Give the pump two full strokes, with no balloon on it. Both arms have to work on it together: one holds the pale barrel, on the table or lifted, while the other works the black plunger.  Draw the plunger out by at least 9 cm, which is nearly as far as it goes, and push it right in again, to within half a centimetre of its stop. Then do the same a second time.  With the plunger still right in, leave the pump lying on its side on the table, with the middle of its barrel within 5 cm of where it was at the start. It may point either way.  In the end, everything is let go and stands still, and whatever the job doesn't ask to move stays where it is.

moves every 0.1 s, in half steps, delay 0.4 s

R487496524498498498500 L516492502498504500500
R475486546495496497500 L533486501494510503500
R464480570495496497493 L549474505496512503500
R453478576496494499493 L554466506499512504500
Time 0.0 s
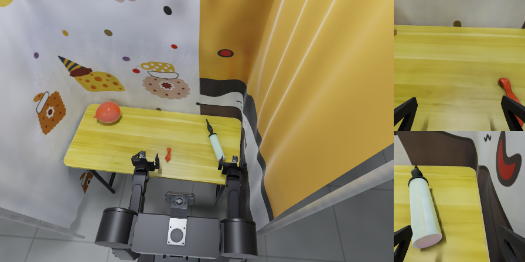C559 R555801388506536593600501493099e558799268 L439804393506539592600498495099e422799273

R452488574492494499500 L557470506496514503500
R468496545496496499500 L541478504498510500500
R471496547496496499500 L541480504500508500494
R466498556491494497500 L551484502496510501494
R456500571490492498500 L565480504494514501500
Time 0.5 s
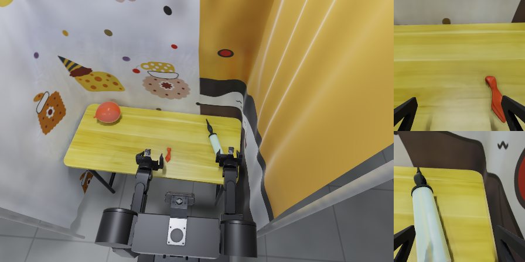C559 R550799399505541591600498495092e556800281 L447802392511544589599501487099e423800276

R453484578491492497492 L566474506496514503500
R456494573487492496492 L568476506496514503500
R461502561487494496495 L565484502496514501500
R461504563487492494500 L569486504496514501495
R457504565485490494500e502462583 L571490503492516503495
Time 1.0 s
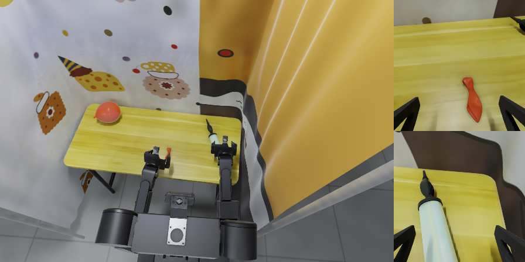C559 R543798413504548588600496498090e554797296 L458799393518549585598502478093e426800282

R466502554487492496500e506466568 L561490505494514501500e508498539
R469500551487492494492 L562496507494512501500e506496542
R471508551481492493492 L567506504491516505500
R476510540485492494495 L549508503493512505500
R470496541487492496500 L549504505492512503495
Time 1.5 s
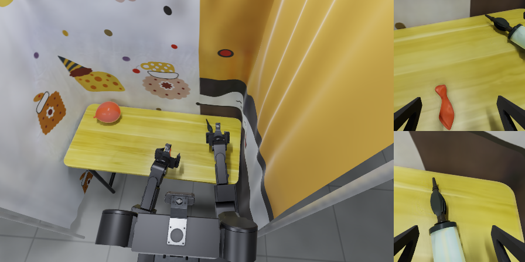C559 R534798428501558582600493504084e552791315 L474795393527554580594503467088e430801289

R473504534483492494500 L555508502490514501495
R476508532483492494500e506458552 L553504504494512501500e504492540
R480498527487492494492e509458547 L545504503494512501500e497492537
R489502522487492492492 L536510501493514505500
R499506518487494494495 L519514505493508505500
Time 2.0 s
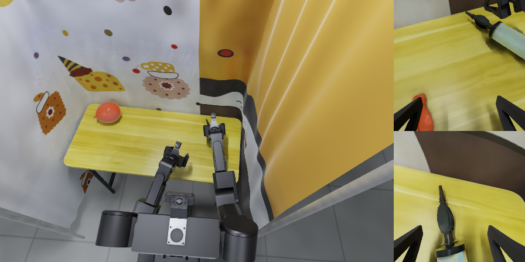C559 R530799437500568573599489510075e551783328 L486796394532560573590504457085e433800297

R498504516489494496500 L519510503494506503500
R496502513493496495500 L520510499496506503500e491494522
R496500511493496495500 L520506501496508503500e487492524
R496500511491496495500 L516508502497508505500
R494498513491496497500 L505512505497504505500
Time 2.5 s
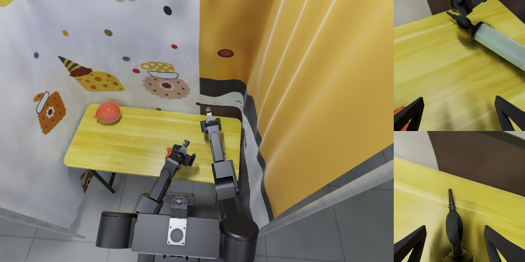C559 R526800443498577564598488517067e551775338 L495796394538563568586502450083e434798304

R490496514491494497500 L507514503495506505500
R487496508496494499500e507478517 L506510501496504503500e487492518
R490498503e508486511 L501504504e486494514
L494508501
R509496503 L492508501
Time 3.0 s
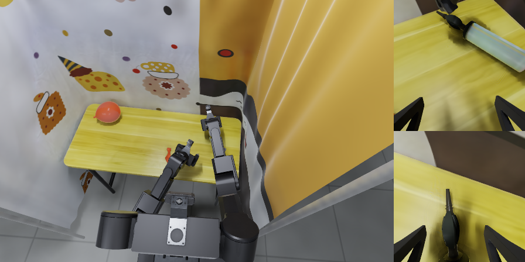C559 R526801445500581558597486520067e551770342 L500797394540566564584502445083e434797308

R511496504 L494508501
R509496503 L492506503
R507496503 L496504501
R500496502
R498496502
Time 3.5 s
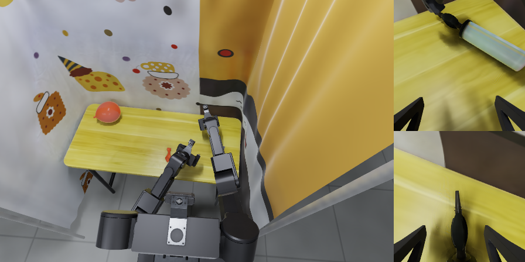C559 R523801445498582557596487523067e551768344 L501797394541566563583501444083e433796310

hold
hold
hold
hold
R500508498496500499495
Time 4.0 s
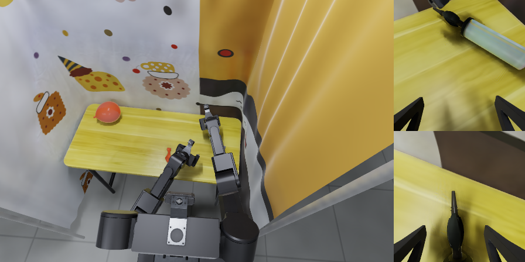C559 R524801445498582557596486523067e552768344 L500798394540567563583502444083e433796310

R501514496491498497495
R502528498488496498494
R504540497485494496500
R508548497485494496495
R504548497488496498500
R504542497490498498500
R499534496491498497500
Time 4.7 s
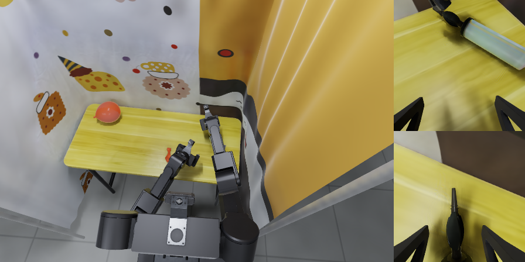C559 R525804445499585552596486525060e552766346 L500798394540567563583502444083e433796310

R498526498
R496520499
R491518497
R490516500
R488516500
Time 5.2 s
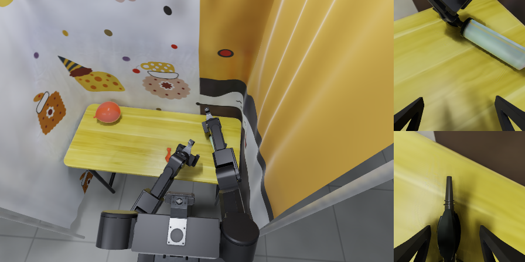C559 R528813445500589545595485529056e552762349 L500798394540567563583502444083e433796310

R486514498
R484508498500498502493
R484504498500498502493
R486502498
R486502498
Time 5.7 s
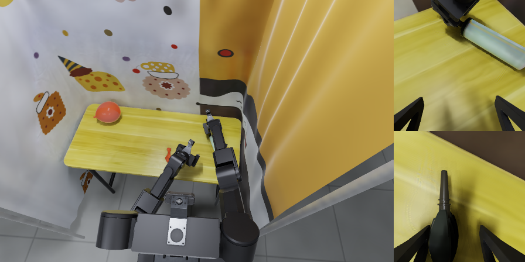C559 R529817445501589545595485528056e552761349 L500798394540567563583502444083e433796310

R486502498
R486502498
R488502498500498500460
R494502499500498500460
R500502498500500500472
R502502498500500500486
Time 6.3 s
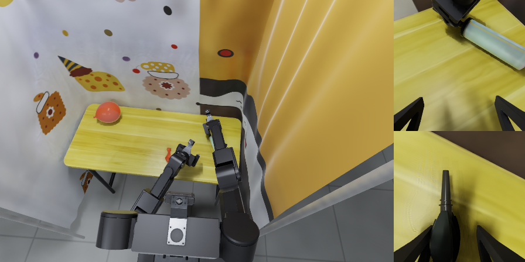C559 R529817445500589545595485529049e551761349 L500798394540567562583502444083e433796310

R500502500500500500486e507494503
R502500502500500500486e505492503
R506502499
R506500499
hold
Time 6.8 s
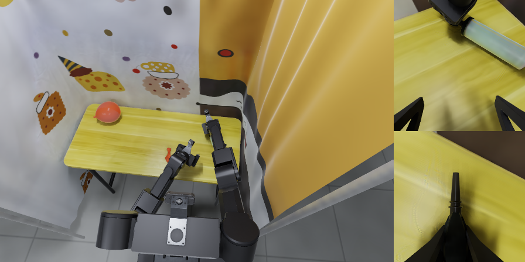C559 R527818445499589545595486529022e551761349 L500798394540567562583502444083e433796310

hold
hold
R504500499
R504500501
R504500501
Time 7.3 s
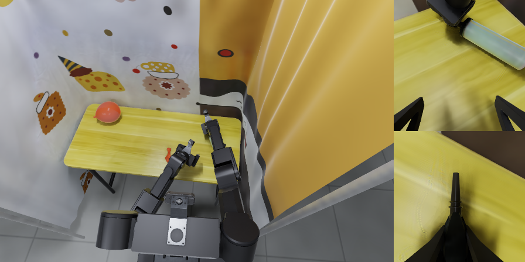C559 R526818445499589545594486530021e551761350 L500798394540567562583502444083e433796310

R504500499
hold
hold
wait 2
R496492499499508504490
R492484499497518509490
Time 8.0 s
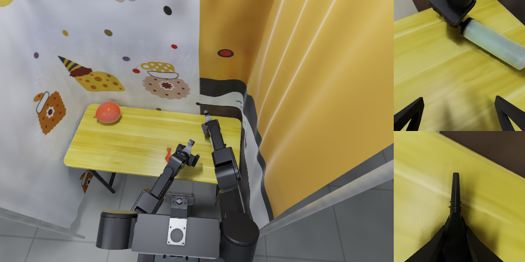C559 R527818445499589545594486530021e551761350 L500798394540567562583502444083e433796310

R486474498498526516490
R479472497499530522490
R469474497502530524490
R468486489502530524490
R475490483502532524490
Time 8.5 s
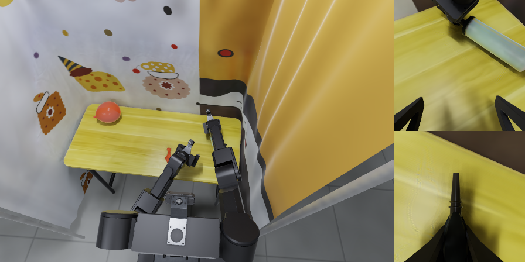C559 R529816445502590543597488520021e551761349 L500798394540567562583502444083e433796310

R481492483504532524490
R481492483506532523490
R481492481506532525490
R483496478508530525490e488534472
R489498477510532523490e489534469
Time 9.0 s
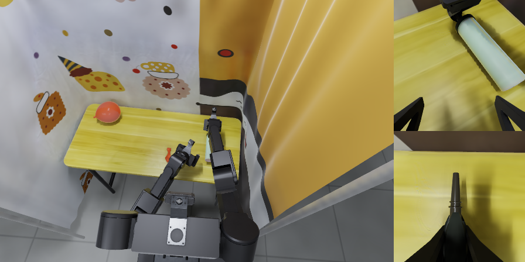C559 R529812443499590543599506490021e548766346 L500798394540567562583502444083e433796310

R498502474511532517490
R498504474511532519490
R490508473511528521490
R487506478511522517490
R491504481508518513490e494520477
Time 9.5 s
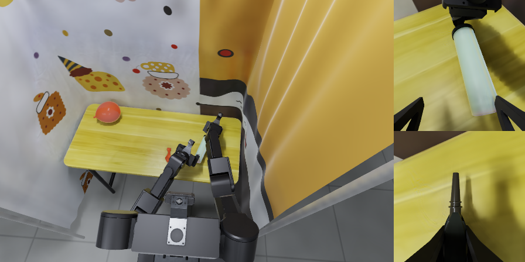C559 R529813437497588548589524461021e544774339 L500798394540567562583502444083e433796310

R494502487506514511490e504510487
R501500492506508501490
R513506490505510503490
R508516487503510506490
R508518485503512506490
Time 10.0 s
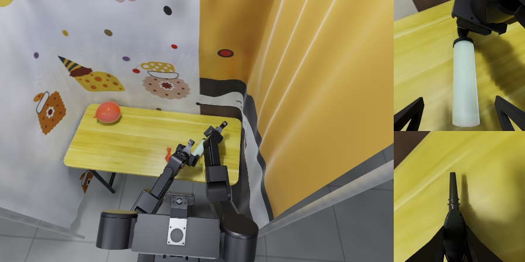C559 R528815432497584555574539445021e541781332 L500798394540567562583502444083e433796310

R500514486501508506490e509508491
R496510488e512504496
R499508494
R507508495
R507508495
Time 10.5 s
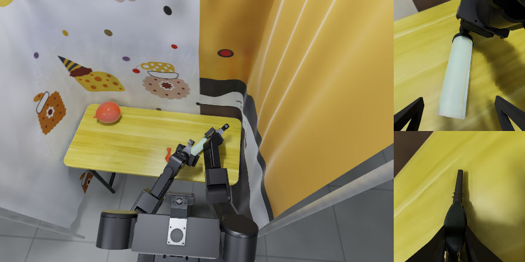C559 R531816431500581559568544441021e541783330 L500798394540567562583502444083e433796310

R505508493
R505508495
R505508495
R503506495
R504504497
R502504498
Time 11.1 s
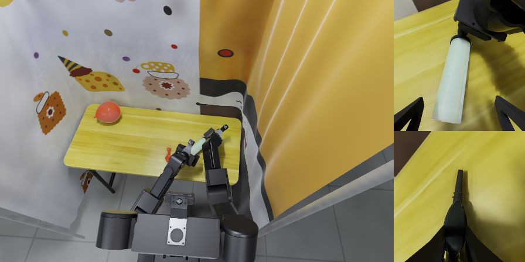C559 R529816430499580559568544441021e542783329 L500798394540567562583502444083e433796310

R502504498
R502504498
R502504498
R502504498
R502504498
R502504498
R500504498
hold
L497508509498506502494
L494514517496510503494
L488534526493510505494
L489550524491512505500
L490562516491512505495
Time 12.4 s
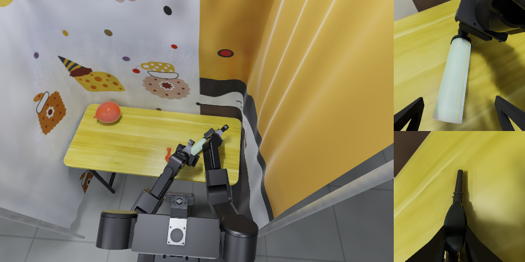C559 R530816430499580560567545441021e542783329 L501798394541567562582502443082e432796310

L487560510493508505500
L490552503493506505500
L494540503492506503500
L496530503
L496526503
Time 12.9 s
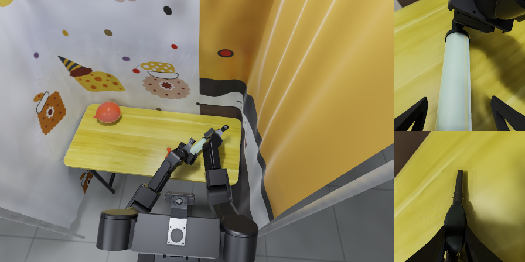C559 R530816430499580560567545441021e542783329 L500805398546570554575501434073e428794315

L500526498
L499526496
L499526494
L497528494
L497524494
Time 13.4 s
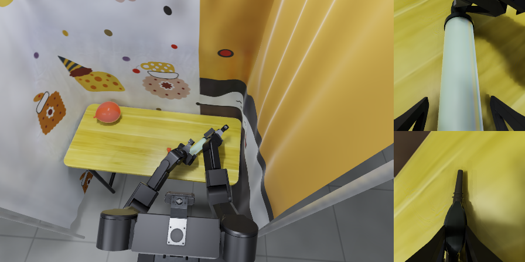C559 R530816430499580560567545441021e542783329 L500812399548572551573500432072e426793316

L497520494498498502493
L497516492498500502493
L499516490
L499516490
L499514492
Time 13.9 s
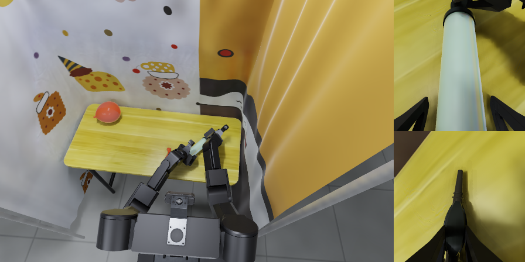C559 R530816430499580560567545441021e542783329 L500814400548572551573500432070e426793316

L499512492
L499508496498500500467
L500504498500500500467
L500502500500500500480
L500502500500500500485
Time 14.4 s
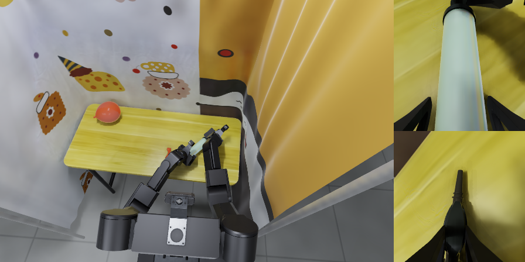C559 R530816430499580560567545441021e542783329 L500815399547572551573500432065e426793316

L500502498500500500485
L500502500500500500485
L500502498
L498502498
hold
L498500500
R512498512 L495498497
R526496526 L493494495
R545496546 L491492491
R557494558 L486496486
R500500500 L500500500
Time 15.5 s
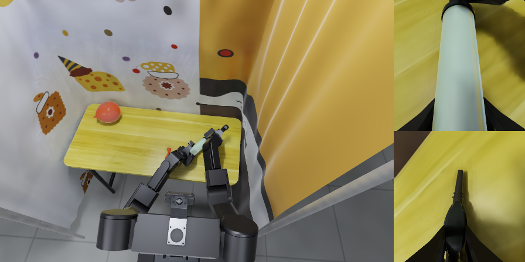C559 R530816430499580560567545441021e542783329 L500816399548572551573500432047e426793316

R500500500500500500490 L500500500
R481494497508496499490
R481488511503496504490 L499494506
R481488509 L499492506
R481488509 L499492506
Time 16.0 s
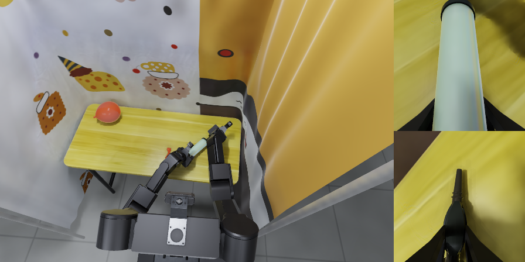C559 R536816435500580559567544440021e545779334 L499817397548572550572500431047e425794314

R479472509506496499490 L499490508505496493490
R479456509511496494490 L499486508508496489490
R500450524513496492490 L497486505509498491490
R518450540513498494490 L495482505509500493490
R536452561512498496490 L490482501507500495490
R555460573510500497490e545446556 L490482498506500497490
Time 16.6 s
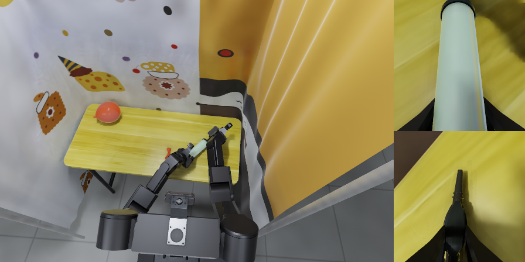C559 R536816434502579561569544442021e545781332 L499817396549571551572500431047e424794314

R560460566508502497490e544446552 L493480497
R550458551507500495490 L497482496
R531462542508500497490 L496484501
R519468532506500497490 L496486503
R516464524508500497490 L497484505
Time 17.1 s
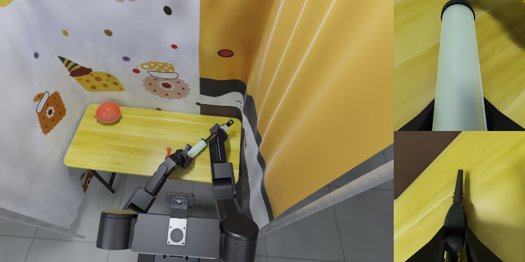C559 R540815440501578563570544444021e548777336 L497818396551568553573500431047e423794311

R490462500508500497490 L497484505
R468462478508500497490 L497484505
R447460468512498498490 L499486504
R433472458510498499490 L495494507
R423474457508496501490 L495498509
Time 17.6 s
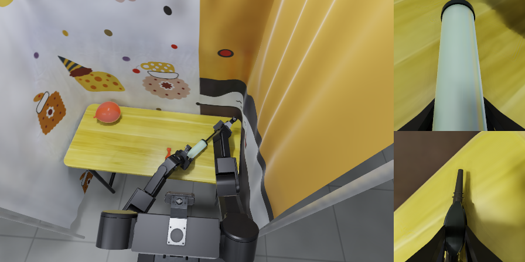C559 R544815444502578562570543443021e551774339 L497817395551567553573499431047e422795310

R442470476508496501490e489518481 L495496509
R447472474508496501490e493514483 L497496507
R442470466508496499490 L501494506
R437474455506496499490 L505496503
R447478470506496501490 L501496506
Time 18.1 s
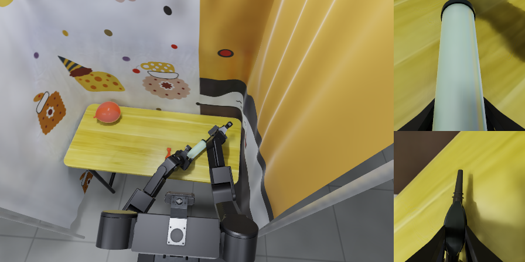C559 R536813434505577564570543443021e547782331 L497816394552567553572499431047e422795309

R449478473506496501490 L501494506
R449476469506498501490e494510485 L503494506
R447484474505496503490e494508489 L501494506
R449496483501490506490 L501490510
R475502508499490508490 L506486511
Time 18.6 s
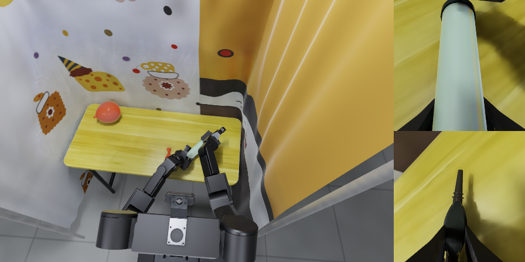C559 R527812425506576564571542443021e544786325 L497816394552567553572499431047e422795309

R496502529497492509490 L506486513
R509498533497496505490 L508486511
R529484548 L511480508505500495490
R547482560 L511482504
R566486565 L514488498
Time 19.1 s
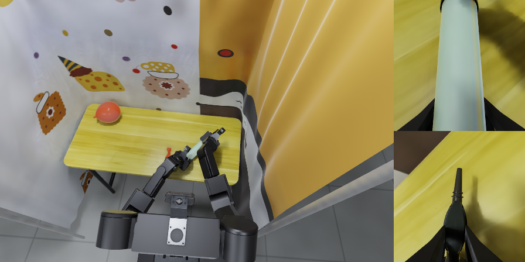C559 R526810424506575566571544445021e546786325 L496818394550569553572500431047e421795309

R560486548 L514490496
R560482550504504497490 L512490496
R558478560506502497490e535456541 L508496497
R566484565e538446549 L505500495
R556474552505502493490 L503502495
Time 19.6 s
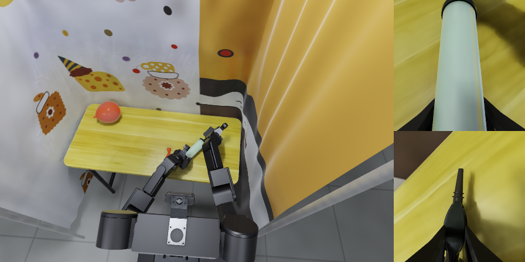C559 R531812433501577564571544445021e549781332 L495817396550567554574500432047e421795310

R543472542505502495490 L501502496
R532474540 L497508496
R525476531 L497510496
R519476521 L498510498
R491472497506500497490 L498510500
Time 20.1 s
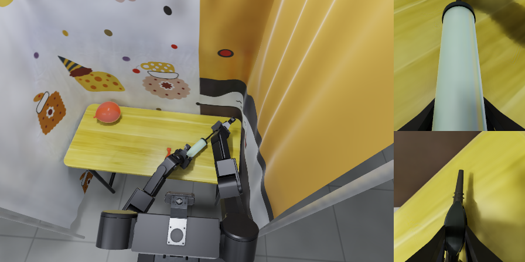C559 R542812443502577564571544445021e554773339 L497815396551566555573500432047e422795310

R470474478 L500510502
R449468467510498499490 L501508508
R431474460508496501490 L503506510
R430472462508494501490 L502504516
R428470468508494501490 L499502518
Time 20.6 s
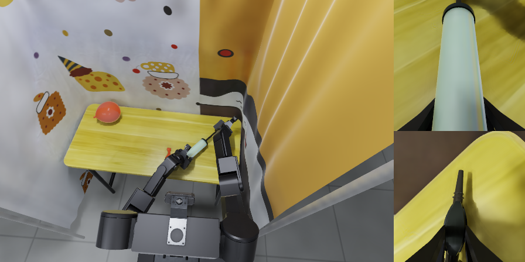C559 R545813444504578563570543443021e555772340 L497815395552565555572500431047e422795310

R436468475510494500490 L499500518
R442470480508494501490 L498500516
R451474485508494501490 L500500516
R458474490506494501490 L500500516
R465474495506496501490e500500500 L498500514
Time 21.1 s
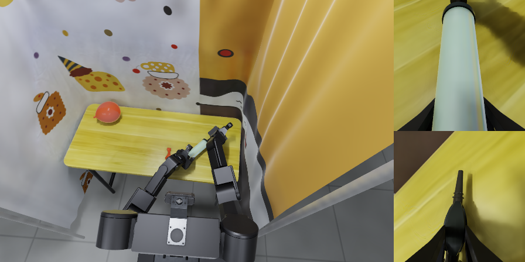C559 R536813433506577563570542442021e552780332 L499816395553566554572499430047e423795311

R465474497506496501490 L498500512
R467474499506494501490 L498500510
R469474497506494501490 L499498508
R467478493506494501490 L499500508
R462480490507494503490 L498500510
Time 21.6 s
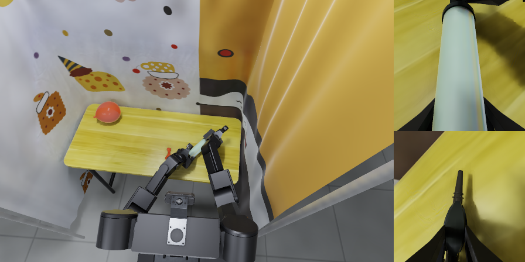C559 R530812428506577564570542442021e550783329 L500816397552566554572499431047e424794312

R458484490505494503490 L496500511
R459486494503492504490e496500503 L496500513
R457486496503492504490e497498505 L496498513
R457486496501492506490 L496498513
R457484498503492506490 L494496515
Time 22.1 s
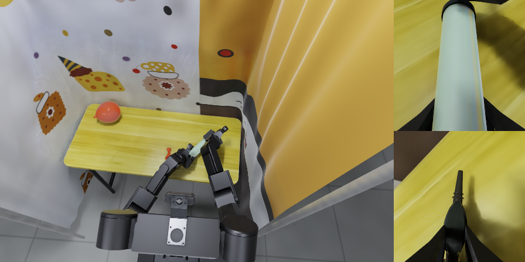C559 R531811427508575565570542442021e551783328 L500816396552566553572499430047e424794312

R457486498503492506490 L494496515
R457486498503492506490 L494496515
R457486498501492506490 L494496515
R457486498501492506490 L494496515
R462486502503492506536 L496494513
R468486505503492506536 L496494511
R481482507503494504533 L499494506
R496472513505496503513 L506498497
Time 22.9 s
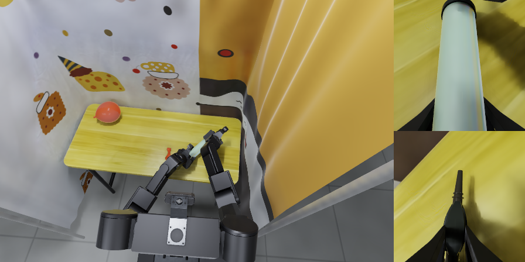C559 R531811426509575565570542442021e552783328 L500816396552567553571499430047e424794312

R501452510506496501508 L505500495
R507436503508496501505 L507500495
R509410507510496499500 L506498497
R510390511510496497500 L505500495
R506388513509496495500 L505500495
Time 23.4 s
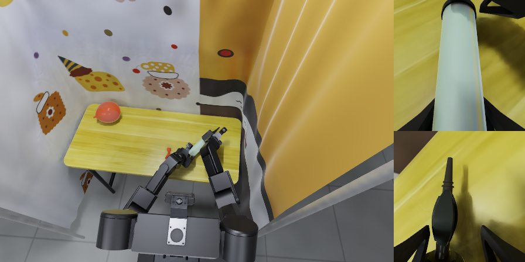C559 R529813425505578563570542442060e552783328 L499816398551567554573500432047e424794312

R502374538511496492500 L514498498500498500490
R495380549507496493500 L520498499498496500490
R491400548505496493500 L522500497498496498490
R497420549502498490500 L539500502500490500490
R500436551496498486500 L557504506498482502490
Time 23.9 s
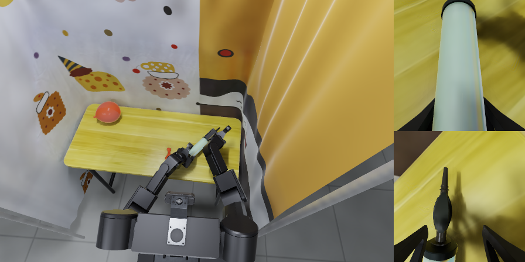C559 R534802421506581559571538440063e559779331 L500815398551566555574500432047e426794312

R499450547494498487500 L587506499495482497490
R501448544500498488500 L587510499495484497490
R494462529501498494500 L555514502496488501490e543492520
R489472518e484488513 L541518504496490503490e526488526
R482472513506496499500e483498507 L535516507499492504490
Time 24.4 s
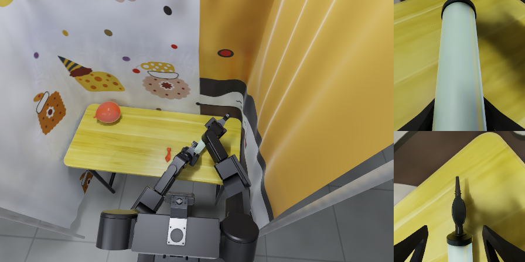C559 R534788430510583555574530439063e561765344 L508813400544565562581501442047e435795313

R473472510507496503500 L535520503498492502490
R477470510506496501500 L536514499498496500490
R481470511506496501500 L524516498496496503490e510488525
R479472511506494501500 L513518504e497486531
R483478507504496501500 L513518504501500506490
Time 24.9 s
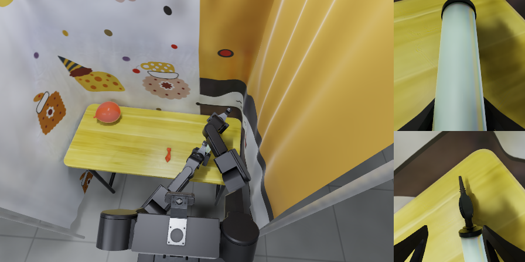C559 R537785434516583553574525438063e560760348 L521814401537565566588499452047e448794316

R489482506 L497526507499496506490
R495484507e492502499 L498526500
R497488505e491506497 L500518500e489492522
R496500499 L500518502e485490524
R499504496 L495516505503504506490
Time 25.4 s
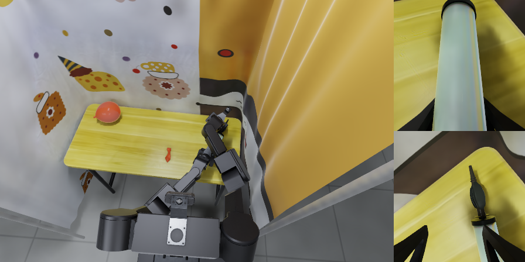C559 R535785434515584553575526439063e559760349 L527815401535565567589499455047e452792319

L479522505499498506490
L477522506497498507490
R504502499 L480518503
R504500501 L481516505
L481514505
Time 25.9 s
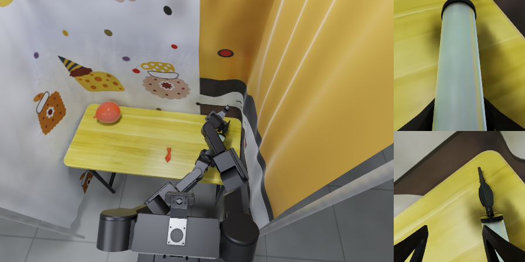C559 R534782435514583554575527440063e558760349 L530817401536565567589498455047e452791321

L484512504
L492506503
hold
hold
hold
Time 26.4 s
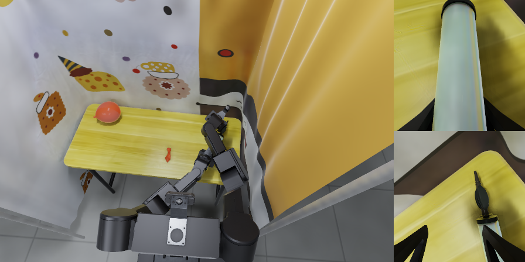C559 R534782435514583555575527440063e558760349 L528818401534566567590499456047e451791322

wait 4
L500506500
L500510500
L500508500500500500514
L500506498500500500508
L500504498500500500506
L502504498e497498507
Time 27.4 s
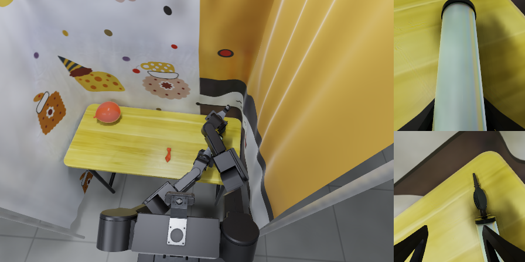C559 R534781435514582555575527440063e558760349 L527819401533566567590500456047e451791322

L500504498
hold
L500490498500498500521
L500478498500496500521
L504448497504496499517
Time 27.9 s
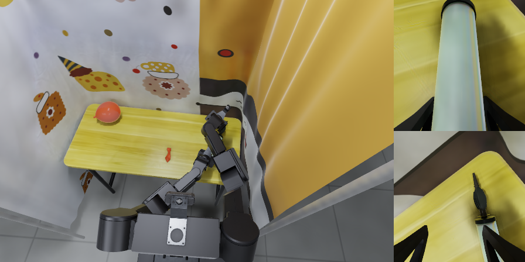C559 R534781435514582555575527440063e558760349 L527820401534566567590499456055e451791322

L510418499510494497506e497488521
L518416499513492494500e502486524
L516428500514494496500
L509464495506498497500
L515482492
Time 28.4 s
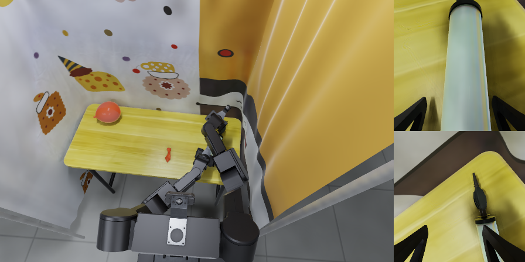C559 R534781435514582555575527440063e558760349 L525816401529567568592501460077e450790323

L513490492
L511490494
L511490494
L511490494
L510492497
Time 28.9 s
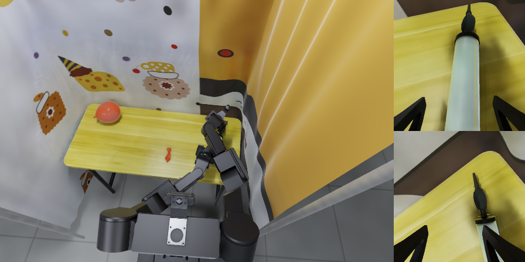C559 R534781435514582555575527440063e558760349 L526806402527563573593503464079e450789326

L506496497
L504498497
L504498499
hold
hold
hold
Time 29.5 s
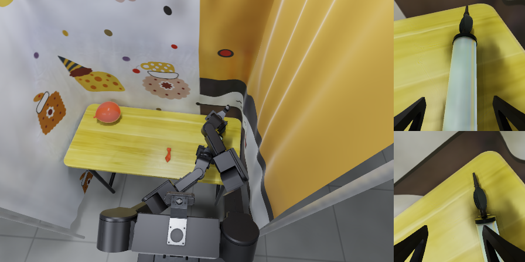C559 R534782435514582555575527440063e558760349 L527806402528562573593502463079e450789326

hold
hold
hold
hold
hold
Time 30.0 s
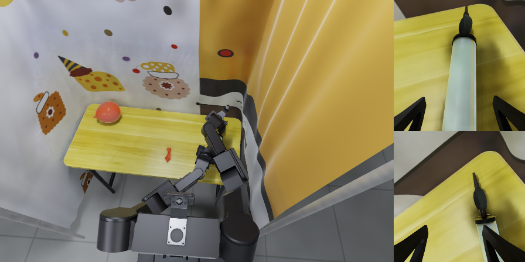C559 R534782435514582555575527440063e558760349 L527806402528562573593502463079e450789326

hold
hold
hold
hold
hold
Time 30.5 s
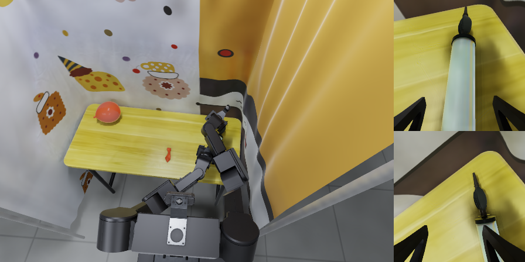C559 R534782435514582555575527440063e558760349 L527805401528562573593502463079e451789326

done
